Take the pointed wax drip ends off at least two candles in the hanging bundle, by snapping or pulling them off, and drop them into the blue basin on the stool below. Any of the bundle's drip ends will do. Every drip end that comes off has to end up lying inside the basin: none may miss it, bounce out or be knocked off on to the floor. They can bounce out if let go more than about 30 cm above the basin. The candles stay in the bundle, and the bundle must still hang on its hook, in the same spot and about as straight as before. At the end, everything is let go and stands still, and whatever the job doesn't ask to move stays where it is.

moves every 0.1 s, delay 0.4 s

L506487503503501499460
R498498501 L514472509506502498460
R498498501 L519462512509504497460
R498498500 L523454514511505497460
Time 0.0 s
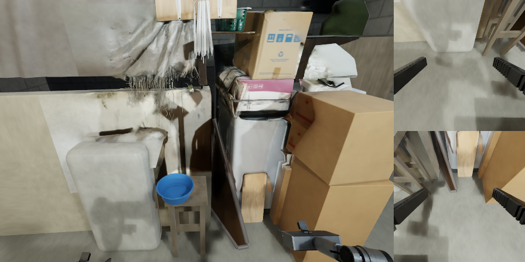C525 R596681384498568574600501502092e602640256 L398696365496569572600504502093e397642237 E500524

R498498500 L524451514511504497463
R498498501 L524450514511504496476
R499499500 L524449514511505496489
L524449515511505496500
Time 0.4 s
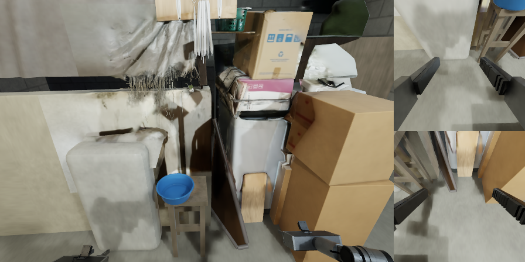C525 R596682384498568574600501501092e602640256 L403684368501562579600501498049e397642237 E500524

L524449515512504496500
L524449514512504496500
L525448514511505496500
L524448515511505497500
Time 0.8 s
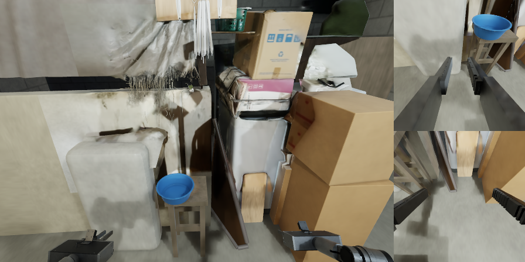C525 R596682384498568574600501501092e602640256 L413663374509548587600497491021e397642237 E500524

L523449514512504497500
L523448514512504496500
L524447514512505496500
L524447514512505496500
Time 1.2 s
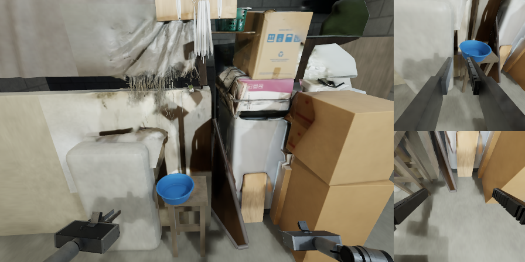C525 R596681384498568574600501501092e602640256 L423643380518533593598495483020e398642242 E500524

L524448514511505496500
L524447513511505496500
L523447513512504496500
L524448513512504496500
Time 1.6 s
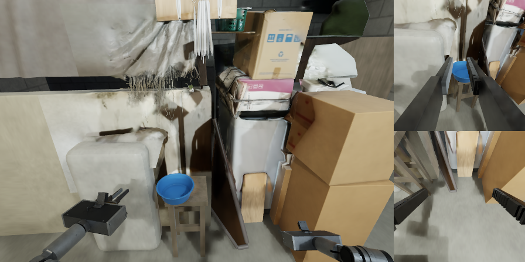C525 R596681384498568574600501501092e602640256 L432621385525516595597494476020e400642249 E500524

L524447513511505497500
L523447513511505497500
L523446512512505496500
L524446512512505496500
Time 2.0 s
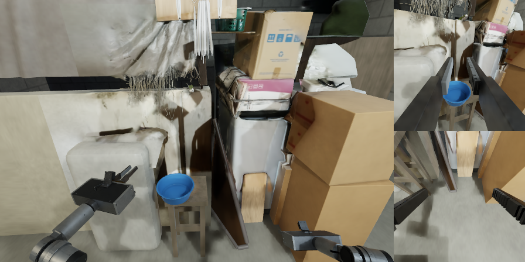C525 R596681384498568574600501501092e602640256 L442600391532499595594493468020e402640260 E500524

L524447512512504496500
L524446512512504496500
L524446511511505496500
L523446511511505497500
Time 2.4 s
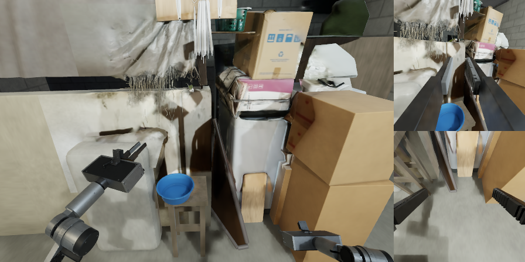C525 R596681384498568574600501501092e602640256 L452579397538482591592495460020e405635272 E500524

L520452509510504497500
L517460507509504497500
L510476503506503498500
L504490500
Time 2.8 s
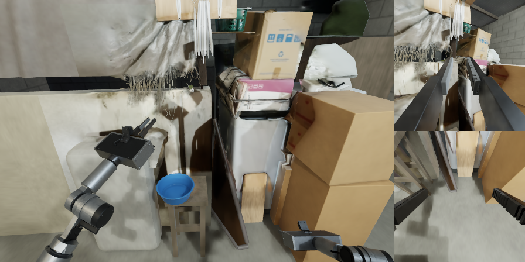C525 R596681384498568574600501501092e602640256 L461560402542468585589498455020e409629283 E500524

L502496499
L501496499
L501497499
L501497499
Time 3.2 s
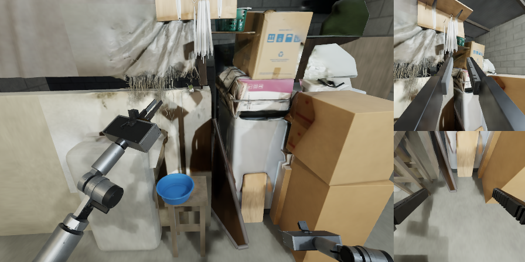C525 R596681384498568574600501501092e602640256 L467545405545457578587500450020e411622292 E500524

L501498500
hold
hold
hold
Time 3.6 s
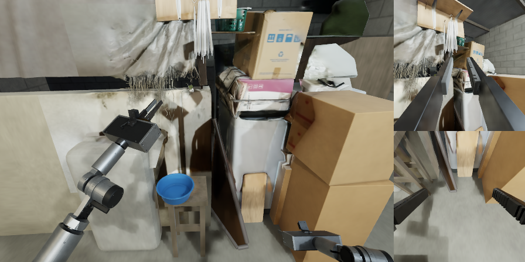C525 R596681384498568574600501501092e602640256 L467545405545457578586500450020e411622292 E500524

B505499500
B509497500
B514496500
B517495500
B518495500
B518495500
B518495500
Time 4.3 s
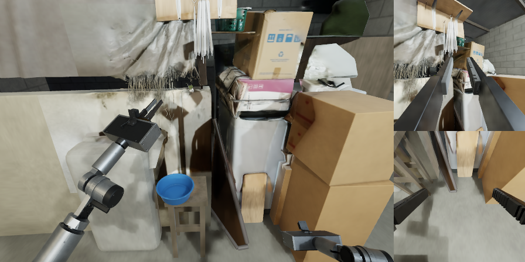C525 R596681384498568574600501501092e602640257 L467545406545456578586500450020e411622292 E500524

B518495500
B518495500
B518496500
B517496500
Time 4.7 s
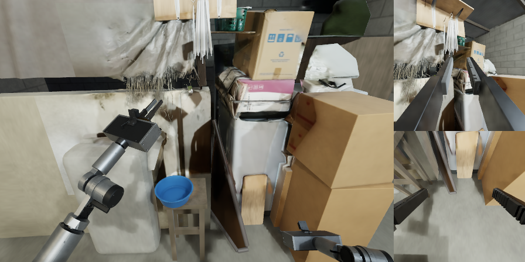C525 R593679386497568574600501502092e601638258 L465542406545456578587500450020e409619292 E500524

B517496500
B517495500
B518495500
B518495500
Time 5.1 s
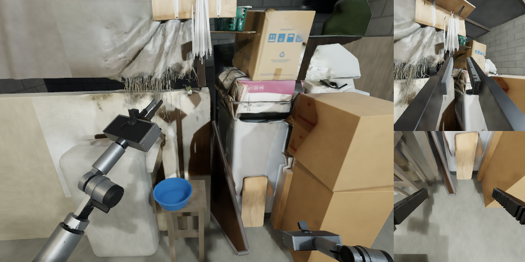C525 R596681385498568574600501502092e603640258 L467544407545456578587500450020e411622293 E500524

B518495500
B518495500
B518495500
B518495500
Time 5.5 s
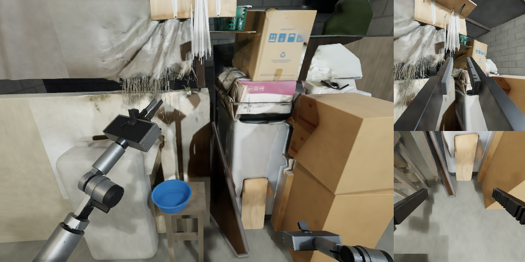C526 R595682386497568574600501502092e603641258 L467545406545456578587500451020e411622292 E500524

B518495500
B518495500
B517495500
B517495500
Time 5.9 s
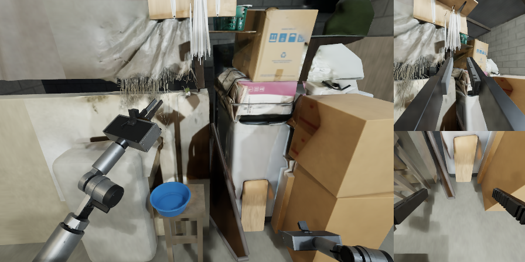C525 R595680384498568574600501501092e601638257 L467543406546456578586500450020e410620293 E500524

B517495500
B518495500
B518495500
B518495500
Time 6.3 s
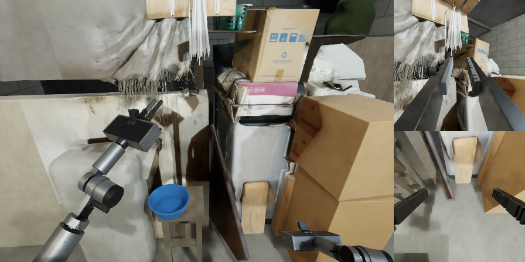C525 R594683383498568574600501501092e600642256 L466547405546456578586500450020e409624292 E500524

B518495500
B518495500
B518495500
B518495500
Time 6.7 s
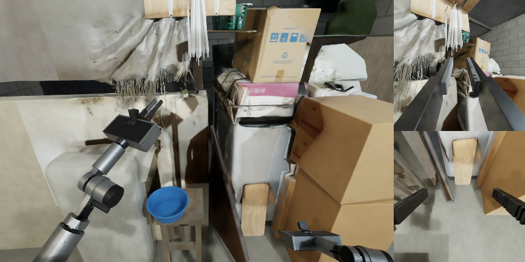C525 R595680385498568574600501501092e602639258 L467543407546456578586500450020e411621293 E500524

B518495500
B518495500
B518495500
B517495500
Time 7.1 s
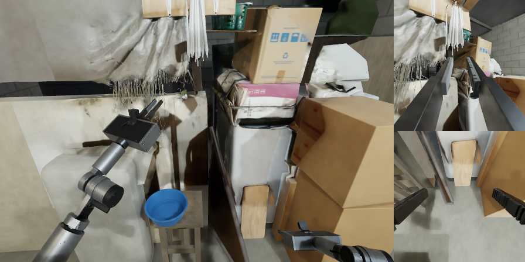C526 R595683382499568574600501500092e599642255 L467547406546456577586500449020e409624293 E500524

B517496500
B517496500
B518496500
B518495500
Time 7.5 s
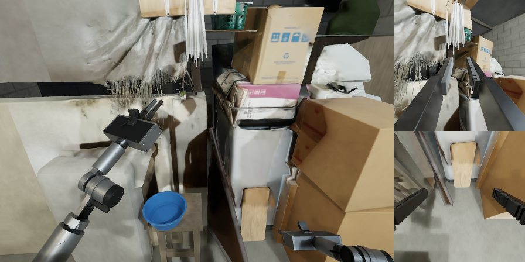C524 R594678385498568574600501501092e600637257 L466542407546456578586500449020e409619294 E500524

B518495500
B518495500
B518495500
B518495500
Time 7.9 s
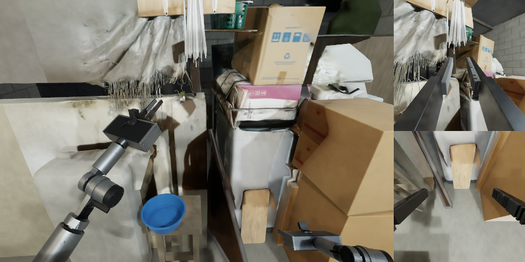C524 R599681384499568574600501501092e604640257 L471544407546456577586500449020e413622294 E500524

B518495500
B518495500
B517495500
B517495500
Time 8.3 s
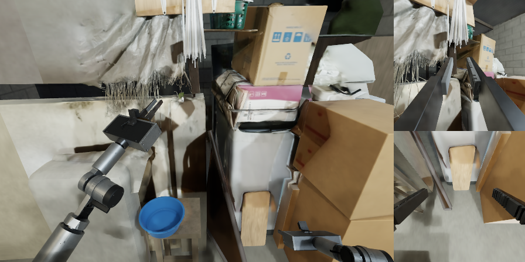C525 R596681386498568574600501502092e603640258 L468545407545456578587500450020e412622293 E500524

B517495501
B518495500
B518495500
B518495500
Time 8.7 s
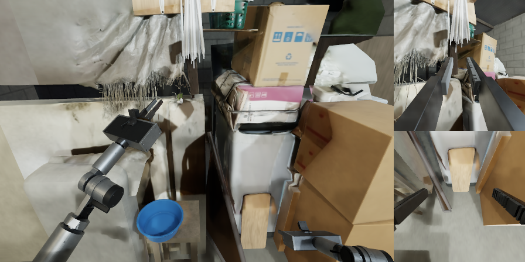C525 R596679384498568574600501501092e601638256 L467542406546456577586500449020e410620293 E500524

B518495500
B518495500
B518495500
B518495500
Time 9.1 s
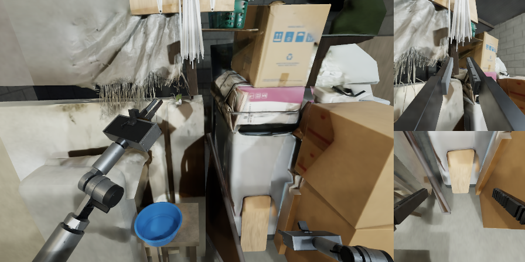C525 R596681386498568574600501502092e603639258 L468544407545456578587500450020e412621294 E500524

B518495500
B517495500
B518495500
B518495500
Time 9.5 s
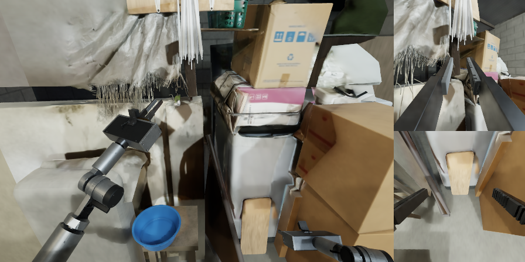C525 R596680387498568574600501502092e603639260 L468543409545456578586500450020e411621295 E500524

B518495500
B518495500
B518495500
B517496500
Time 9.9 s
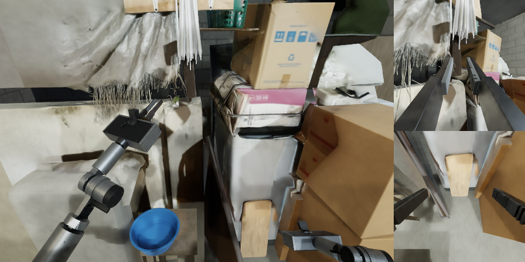C526 R598686384497568574600501502092e605645257 L469550405545456578587500451020e414627291 E500524

B517496500
B517495500
B518495500
B518495500
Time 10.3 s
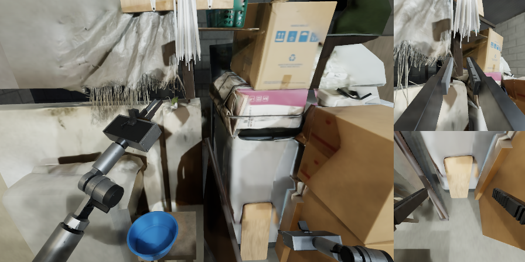C525 R596684389498568574600501502092e603643262 L468548410545456578587500450020e412625297 E500524

B518495500
B518495500
B518495500
B518495500
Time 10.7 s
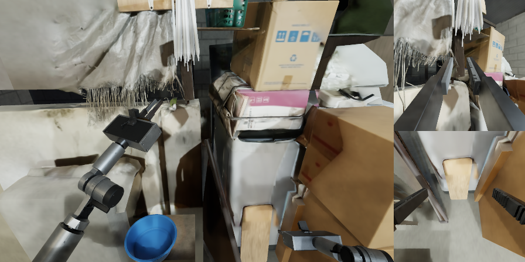C525 R595681386498568574600501501092e601639259 L467544409546456577586500449020e410621295 E500524

B518495500
B513496500
B508498500
hold
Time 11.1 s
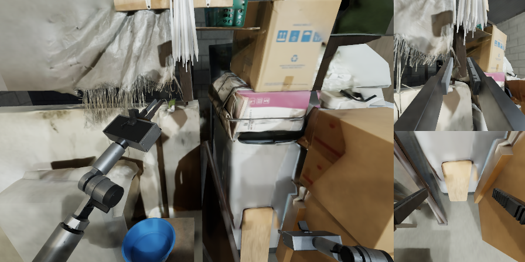C525 R597682385497568574600501503092e605641257 L468545404544456578587500451020e414622290 E500524

hold
hold
hold
L505489509
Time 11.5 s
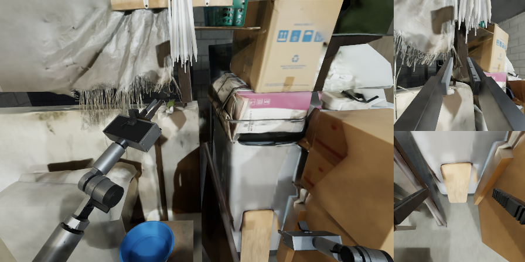C525 R596681383499568574600501500092e600640255 L468544407547456577586500448020e410621294 E500524

L510479518499499500500
L515470525
L518464530
L517466528
L516466524
L511477517500499500500
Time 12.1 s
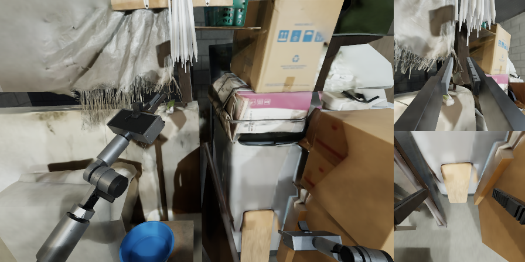C525 R596681383499568574600501500092e600640255 L471539412546457578586500449020e414616299 E500524

L508483512
L504491506
L501496501
hold
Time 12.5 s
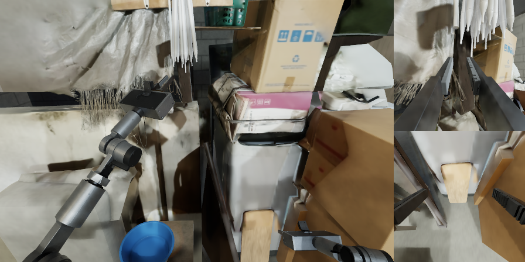C525 R596681383499568574600501500092e600640255 L478526423546457578586500449020e421602308 E500524

hold
L501496502
L502492505
L503490505
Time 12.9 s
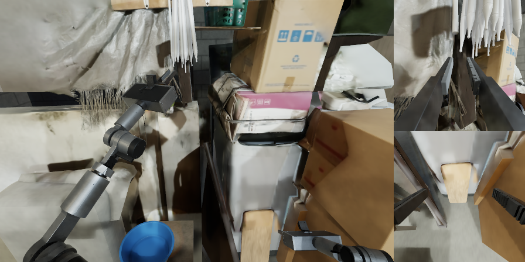C525 R596681383499568574600501500092e600640255 L479523426545457578586500450020e423597310 E500524

L504489505501500500500
L503490505
L503491504
L502494502
L501498500
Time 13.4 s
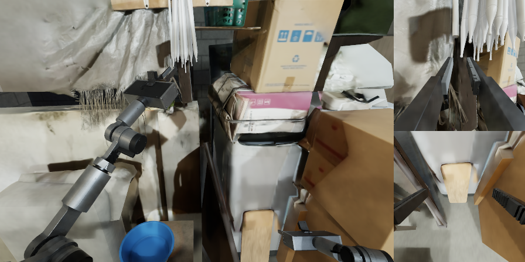C525 R596681383499568574600501500092e600640255 L480520428545457578587500450020e424594311 E500524

hold
hold
L500500500500500500481
L500499500500500500481
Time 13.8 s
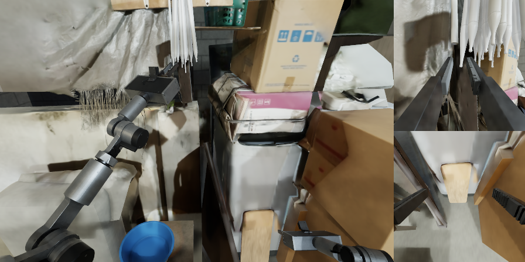C525 R596681383499568574600501500092e600640255 L481517429545457578587500450020e425590313 E500524

L500500500500500500491
hold
hold
hold
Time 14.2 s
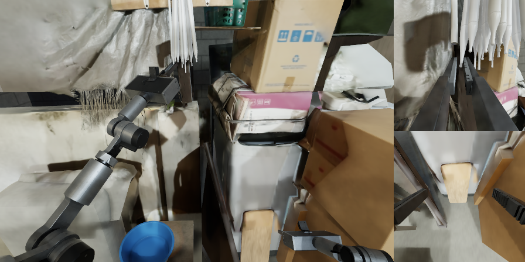C525 R596681383499568574600501500092e600640255 L481517429545457578587500450006e425590313 E500524

L500505500
L500510500
L500513501
L500514501
L500514500
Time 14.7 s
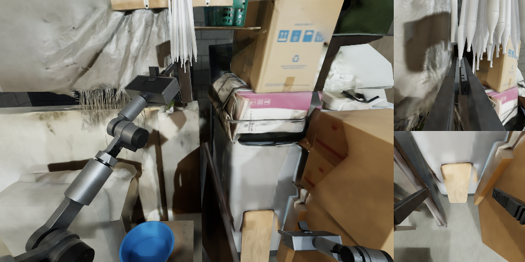C525 R596681383499568574600501500092e600640255 L481517429545456578587500450002e425591312 E500524

L500511500
L500511500
L500513499
L500513499
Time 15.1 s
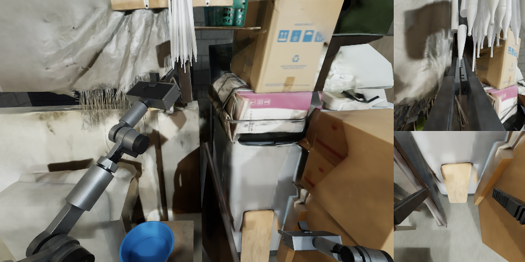C525 R596681383499568574600501500092e600640255 L481522429545457578586500450002e425594311 E500524

L499512497
L498512494
L498508496
L497504494
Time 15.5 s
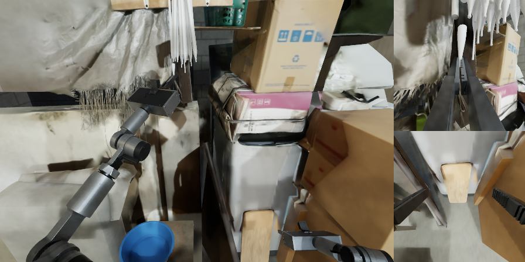C525 R596681383499568574600501500092e600640255 L481527429545457578586500450002e425597310 E500524

L496504489
L497504491
L497504491
L496503488
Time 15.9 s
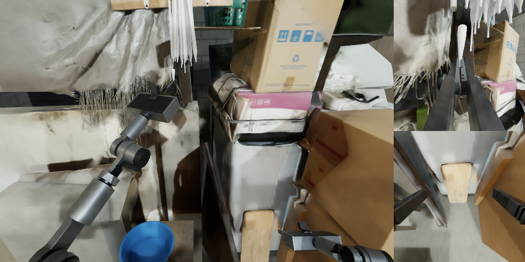C525 R596681383499568574600501500092e600640255 L481531427545456578586500450002e425601308 E500524

L495503487
L496503488
L496503489
L496502490
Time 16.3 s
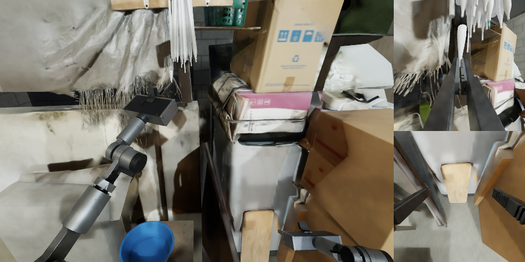C525 R596681383499568574600501500092e600640255 L479532422545456578586500450002e423605305 E500524

L497502492
L498502493
L497501492
L497501493
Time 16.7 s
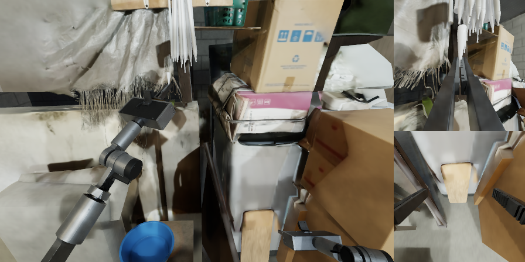C525 R596681383499568574600501500092e600640255 L478533417545456578586500450002e422609303 E500524

L498501494
L498501494
L498501494
L498501495
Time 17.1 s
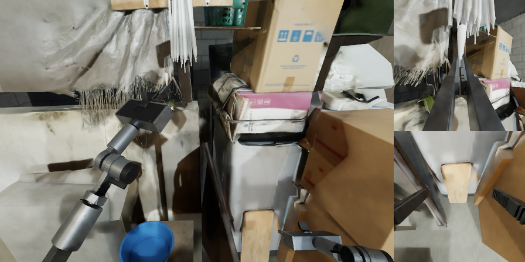C525 R596681383499568574600501500092e600640255 L476533413545456578586500450002e421612301 E500524

L499501496
L499501496
L499501496
L499501497
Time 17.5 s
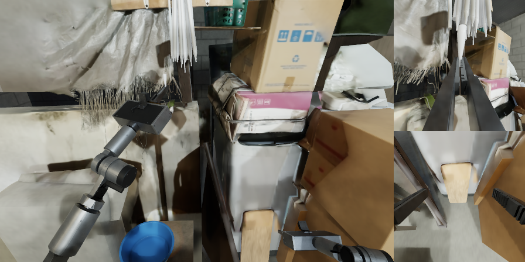C525 R596681383499568574600501500092e600640255 L476533411545456578586500450002e420614300 E500524

L498500497
L498500496
L499500496
L499501497
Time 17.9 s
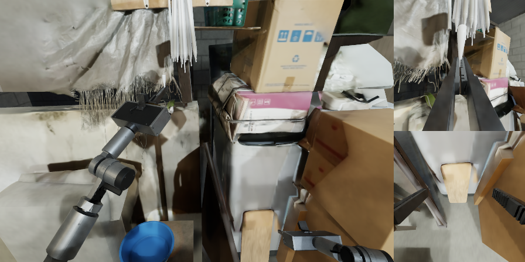C525 R596681383499568574600501500092e600640255 L475534409545456578586500450002e420615299 E500524

L499501497
L499501496
L499500496
L499500498
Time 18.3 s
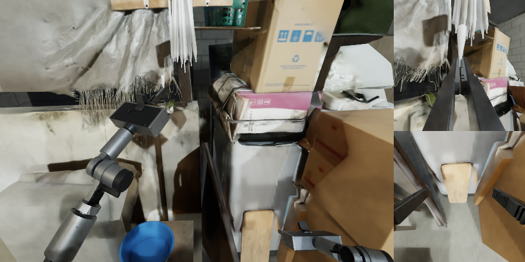C525 R596681383499568574600501500092e600640255 L474534408545456578586500450002e419616298 E500524

hold
hold
hold
L498516504497500501499e496504496
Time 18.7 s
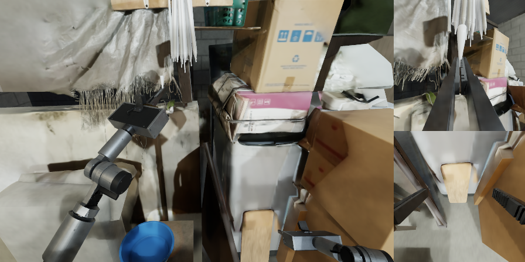C525 R596681383499568574600501500092e600640255 L474534406545456578586500450002e419617297 E500524

L493558511489498505499e488516486
L485610513479496510499e479528473
L476653505471495514499e471536459
L469683486465496518499e465538448
L481606485479498510499e479520469
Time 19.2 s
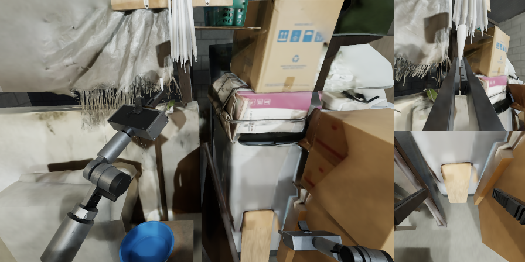C525 R596681383499568574600501500092e600640255 L473540407546460580587499450002e416619295 E500524

L479606470479499510499e479517466
L467649445469499516499e469521449
L477603459478499511499e479513465
L480578457483500509499e484508470
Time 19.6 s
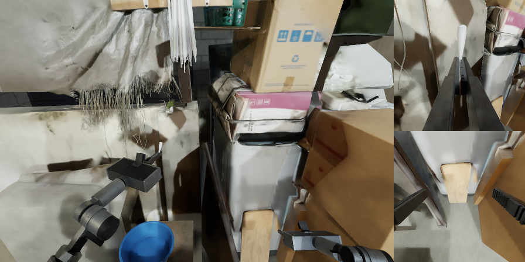C525 R596681383499568574600501500092e600640255 L463601407544505590590498456002e405632279 E500524

L475588444480501511499e480507464
L481565455485501508499e485504473
L493523482494500503499e494501489
L499504496
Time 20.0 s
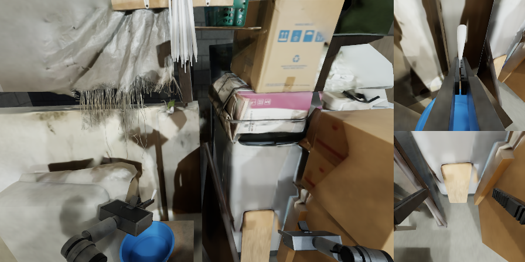C525 R596681383499567574600501500092e600640255 L453646390539541582590499457002e396638264 E500524

hold
hold
hold
hold
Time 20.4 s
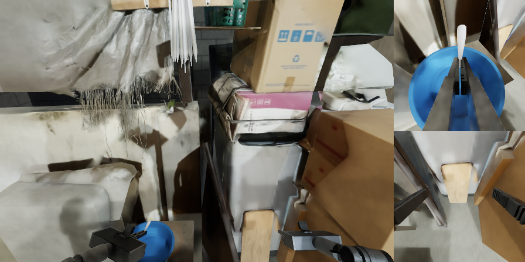C525 R596681383499567574600501500092e600640255 L447668375535558573590500457002e391640256 E500524

L500500500500500500517
L500500500500500500517
L500500500500500500511
hold
hold
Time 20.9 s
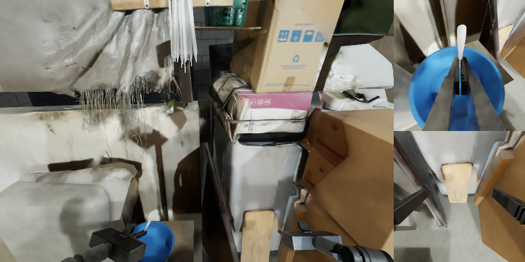C525 R596681383499567574600501500092e600640255 L447667375535558573590500457005e391640256 E500524

hold
L504486503504500498500
L509472507507501496500
L513462509509501495500
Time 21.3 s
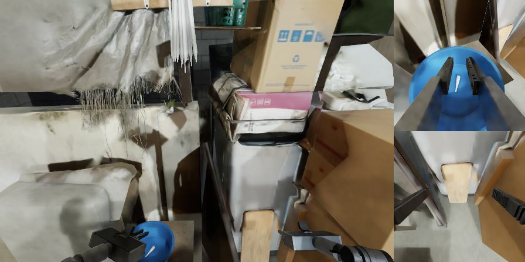C525 R596681383499567574600501500092e600640255 L447667375535558573590500457019e391640256 E500524

L515454511510501494500
L515450512511501494500
L516448512512501494500
L516447512513501494500
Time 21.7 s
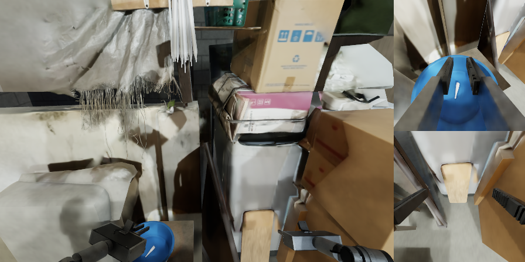C525 R596681383499567574600501500092e600640255 L449660377537552577590500456019e392640256 E500524

L516448512512501494500
L516449512512501494500
L516447513512501493500
L516448512512501493500
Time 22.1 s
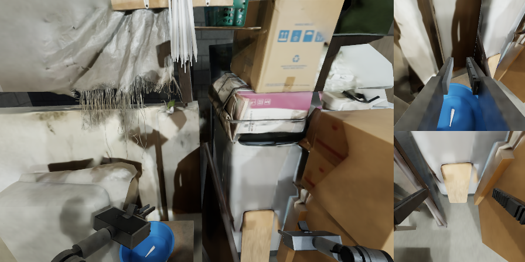C525 R596681383499567574600501500092e600640255 L456638383543534584589499455019e396640258 E500524

L516448512512501494500
L516448512512501494500
L516447512512501494500
L516448511512501494500
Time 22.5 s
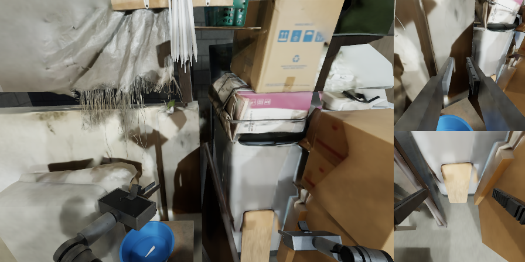C525 R596681383499567574600501500092e600640255 L463616388546514588589498453019e402639263 E500524

L516447511513501493500
L515447512512501494500
L516447512512501494500
L516446512513501493500
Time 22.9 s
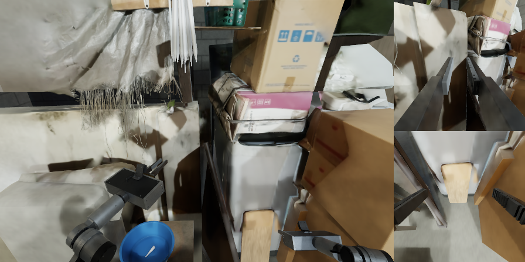C525 R596681383499567574600501500092e600640255 L471593393548493587588499452019e410637270 E500524

L516447513512501493500
L517447516511501494500
L517448518510501495500
L517451522506501497500
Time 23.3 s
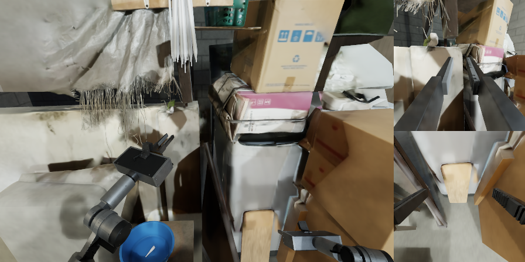C525 R596681383499567574600501500092e600640255 L477571398548473584587499450019e418632278 E500524

L518452526
L518454528
L519455529
L517462525
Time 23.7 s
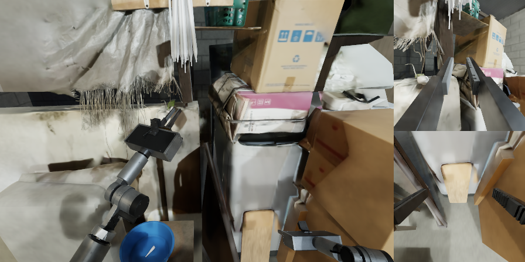C525 R596681383499567574600501500092e600640255 L484550406546457578586500449019e428621289 E500524

L514466522
L510475516
L507480510
L504490505
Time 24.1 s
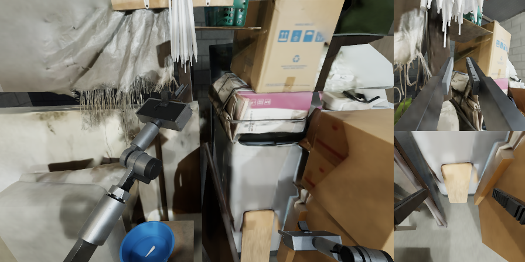C525 R596681383499567574600501500092e600640255 L492532419546457578586500449019e435605301 E500524

L501497501
hold
hold
L502496502
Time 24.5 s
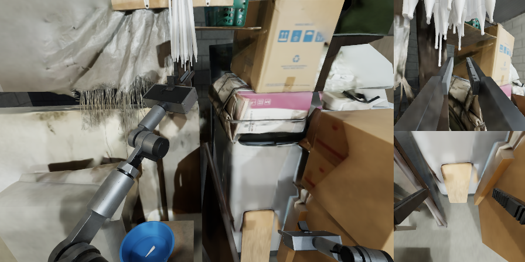C525 R596681383499567574600501500092e600640255 L496523425546456577586500449019e439593306 E500524

L503493506500499501500
L503491506
L504490506
L504491506
L503491505
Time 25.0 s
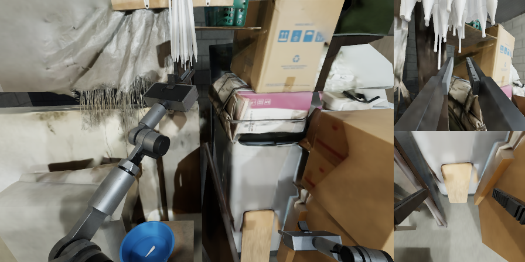C525 R596681383499567574600501500092e600640255 L496522426546456578586500449019e440591307 E500524

L501495503
L500498501
hold
hold
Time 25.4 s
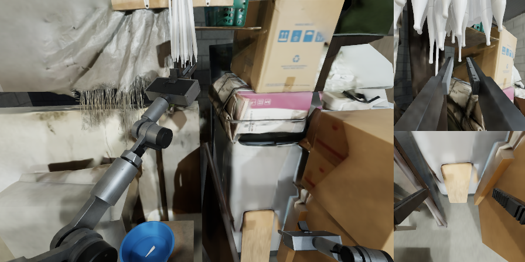C525 R596681383499567574600501500092e600640255 L498518429545457578586500450019e441585308 E500524

L500499500500500500482
L500499500500500500482
L500500500500500500491
hold
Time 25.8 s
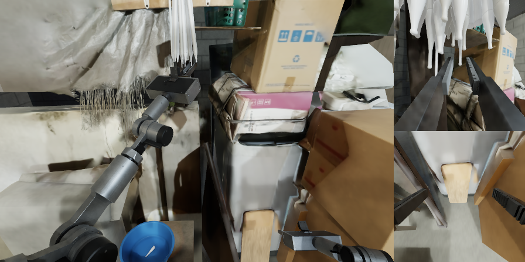C525 R596681383499567574600501500092e600640255 L498517430545456578586500450019e441584309 E500524

hold
hold
L500505500
L500510500
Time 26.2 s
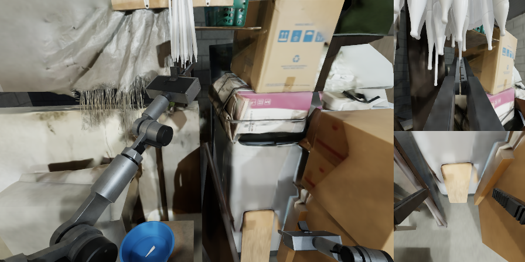C525 R596681383499567574600501500092e600640255 L498517430545456578586500450002e441584309 E500524

L500513500
L500514500
L500514500
L500510500
L500510500
L500512499
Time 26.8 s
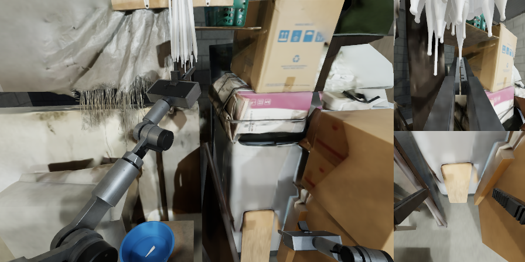C525 R596681383499567574600501500092e600640255 L498521429545456578586500449002e441586308 E500524

L499513499
L498513496
L498512494
L499507496
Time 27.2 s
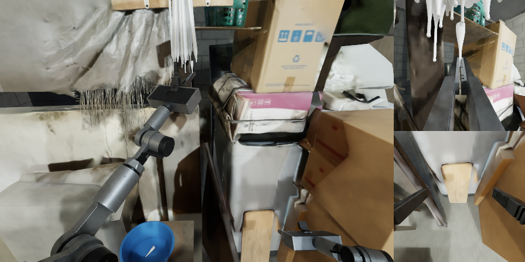C525 R596681383499567574600501500092e600640255 L499526429545456578586500449002e441589307 E500524

L498505494
L496505489
L496504491
L497504491
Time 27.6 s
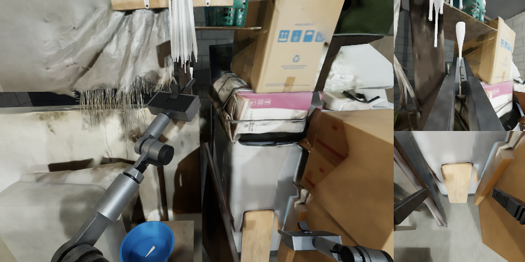C525 R596681383499567574600501500092e600640255 L498531427545456578586500449002e441594305 E500524

L496503488
L495503487
L496502488
L496502489
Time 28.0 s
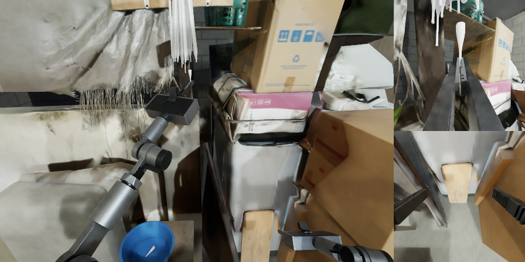C525 R596681383499567574600501500092e600640255 L497532424545456577586500449002e440599303 E500524

L496502489
L497502492
L498502493
L497502492
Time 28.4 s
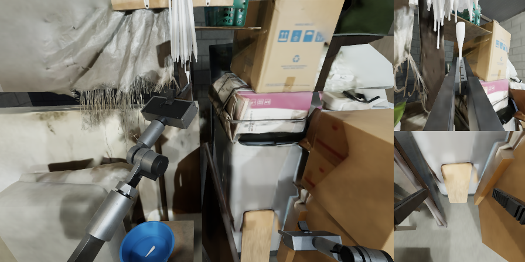C525 R596681383499567574600501500092e600640255 L495533418546456577586500449002e439604300 E500524

L497502493
L498501494
L498501494
L498501494
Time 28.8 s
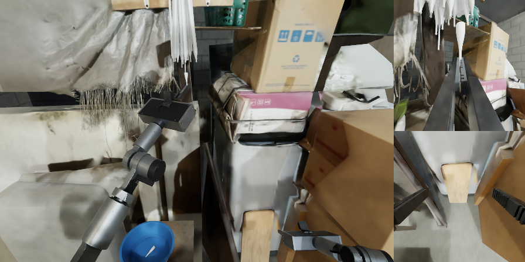C525 R596681383499567574600501500092e600640255 L493533414546456577586500449002e438607298 E500524

L498501495
L499500496
L499500497
L499500496
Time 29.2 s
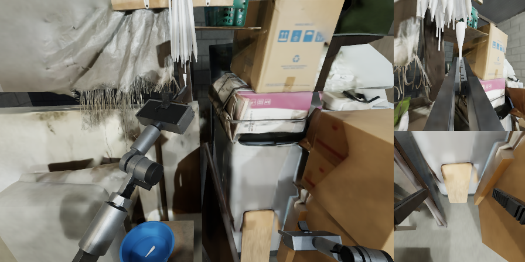C525 R596681383499567574600501500092e600640255 L493534411546456577586500449002e437610297 E500524

L498501496
L498501496
L499501497
L499500497
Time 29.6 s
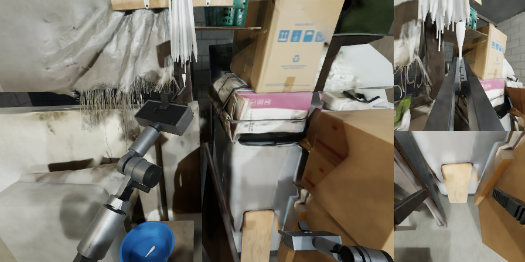C525 R596681383499567574600501500092e600640255 L492534410546456577586500449002e437611296 E500524

L499500496
L499500496
L499501496
L499501497
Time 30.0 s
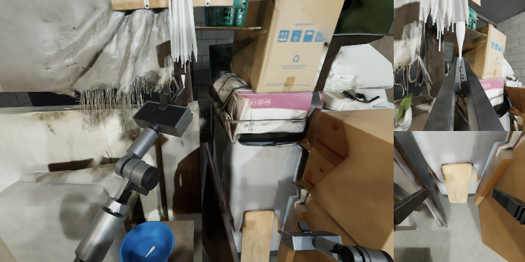C525 R596681383499567574600501500092e600640255 L491534408546456577586500449002e436612295 E500524

L499500499
hold
hold
hold
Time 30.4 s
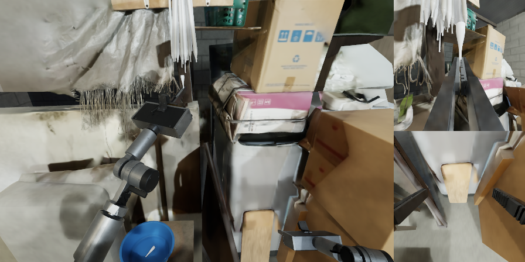C525 R596681383499567574600501500092e600640255 L491534406546456577586500449002e436613294 E500524

L497516503497499502499e496505497
L488559510489498506499e483519490
L476612513479497510499e466534479
L465658505470497514499e452544467
L477600498481498509499e470526477
L473609484480498511499e465525471
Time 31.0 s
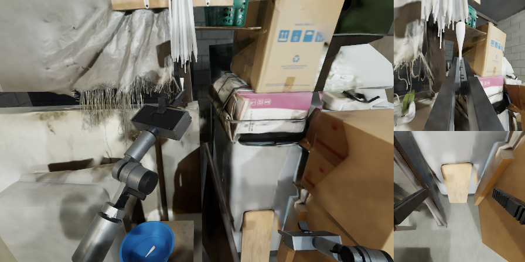C525 R596681383499567574600501500092e600640255 L490540407546460580587501450002e434616292 E500524

L456662460469498517499e446532453
L469609470478498511499e465520468
L469596459480499510499e467513468
L457622434473499514499e455514456
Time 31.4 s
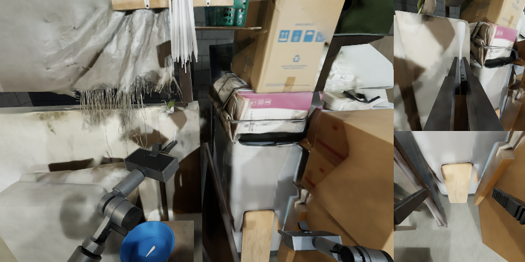C525 R596681382499567574600501500092e600640255 L478591408546497589589499454002e419629282 E500524

L458613430474499514499e458509457
L473565454485500508499e475503473
L490524481494500503499e491501489
L498504496
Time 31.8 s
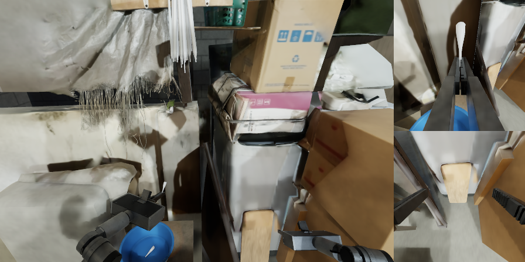C525 R596681383499567574600501500092e600640255 L462644390541538583590499456002e402638267 E500524

hold
hold
hold
L500500500500500500531
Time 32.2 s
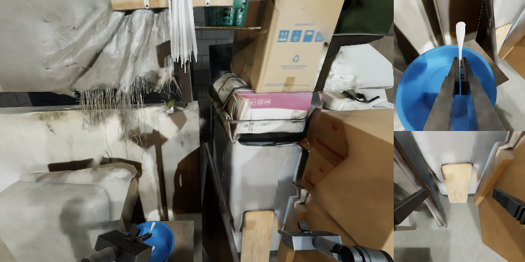C525 R596681383499567574600501500092e600640255 L452669374535558573590500457002e391640256 E500524

L500500500500500500531
L500499500500500500522
L500500500500500500509
hold
hold
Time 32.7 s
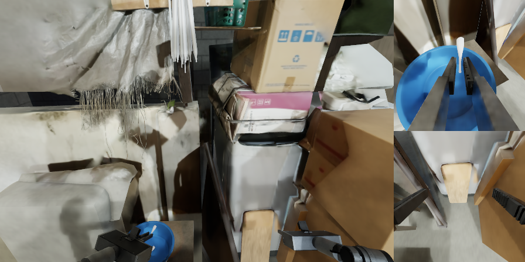C525 R596681383499567574600501500092e600640255 L453669374535558573590500457017e391640256 E500524

hold
L497489495
L494479490
L492473487
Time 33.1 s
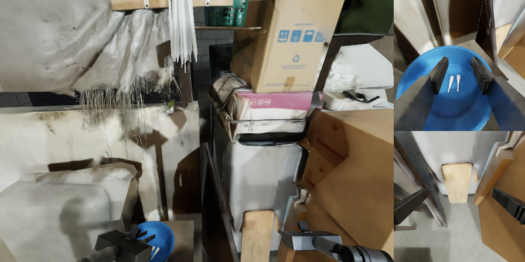C525 R596681383499567574600501500092e600640255 L453669374535558573590500457032e391640256 E500524

L491470485
L491470485
L492470485
L493476488
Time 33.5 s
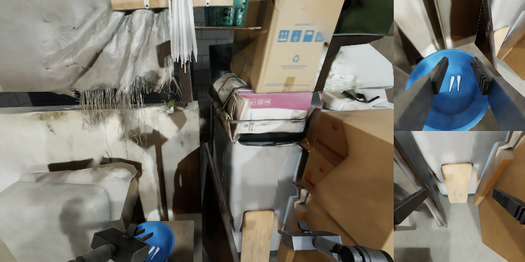C525 R596681383499567574600501500092e600640255 L451662371535558574590500457032e390640256 E500524

L495482491
L497490496
L499497499
hold
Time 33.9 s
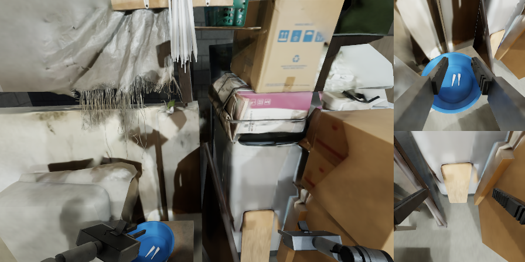C525 R596681383499567574600501500092e600640255 L447649365535558574590500457032e387639256 E500524

hold
hold
hold
hold
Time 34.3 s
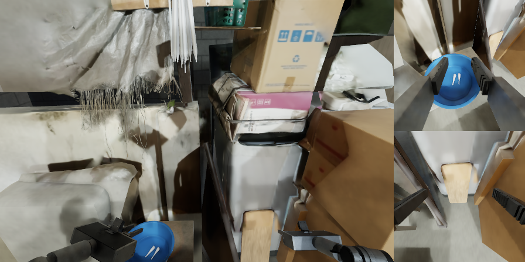C525 R596681383499567574600501500092e600640255 L447646363535558574590500457032e386639257 E500524

hold
hold
hold
hold
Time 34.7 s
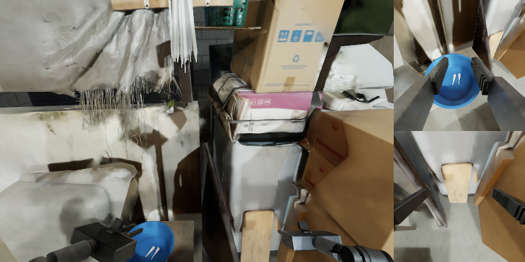C525 R596681383499567574600501500092e600640255 L447646363535558574590500457032e386639257 E500524

hold
hold
hold
hold
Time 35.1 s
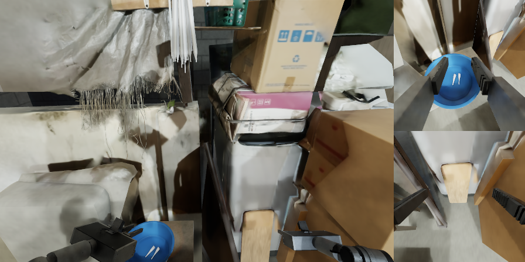C525 R596681383499567574600501500092e600640255 L447646363535558574590500457032e386639257 E500524

done
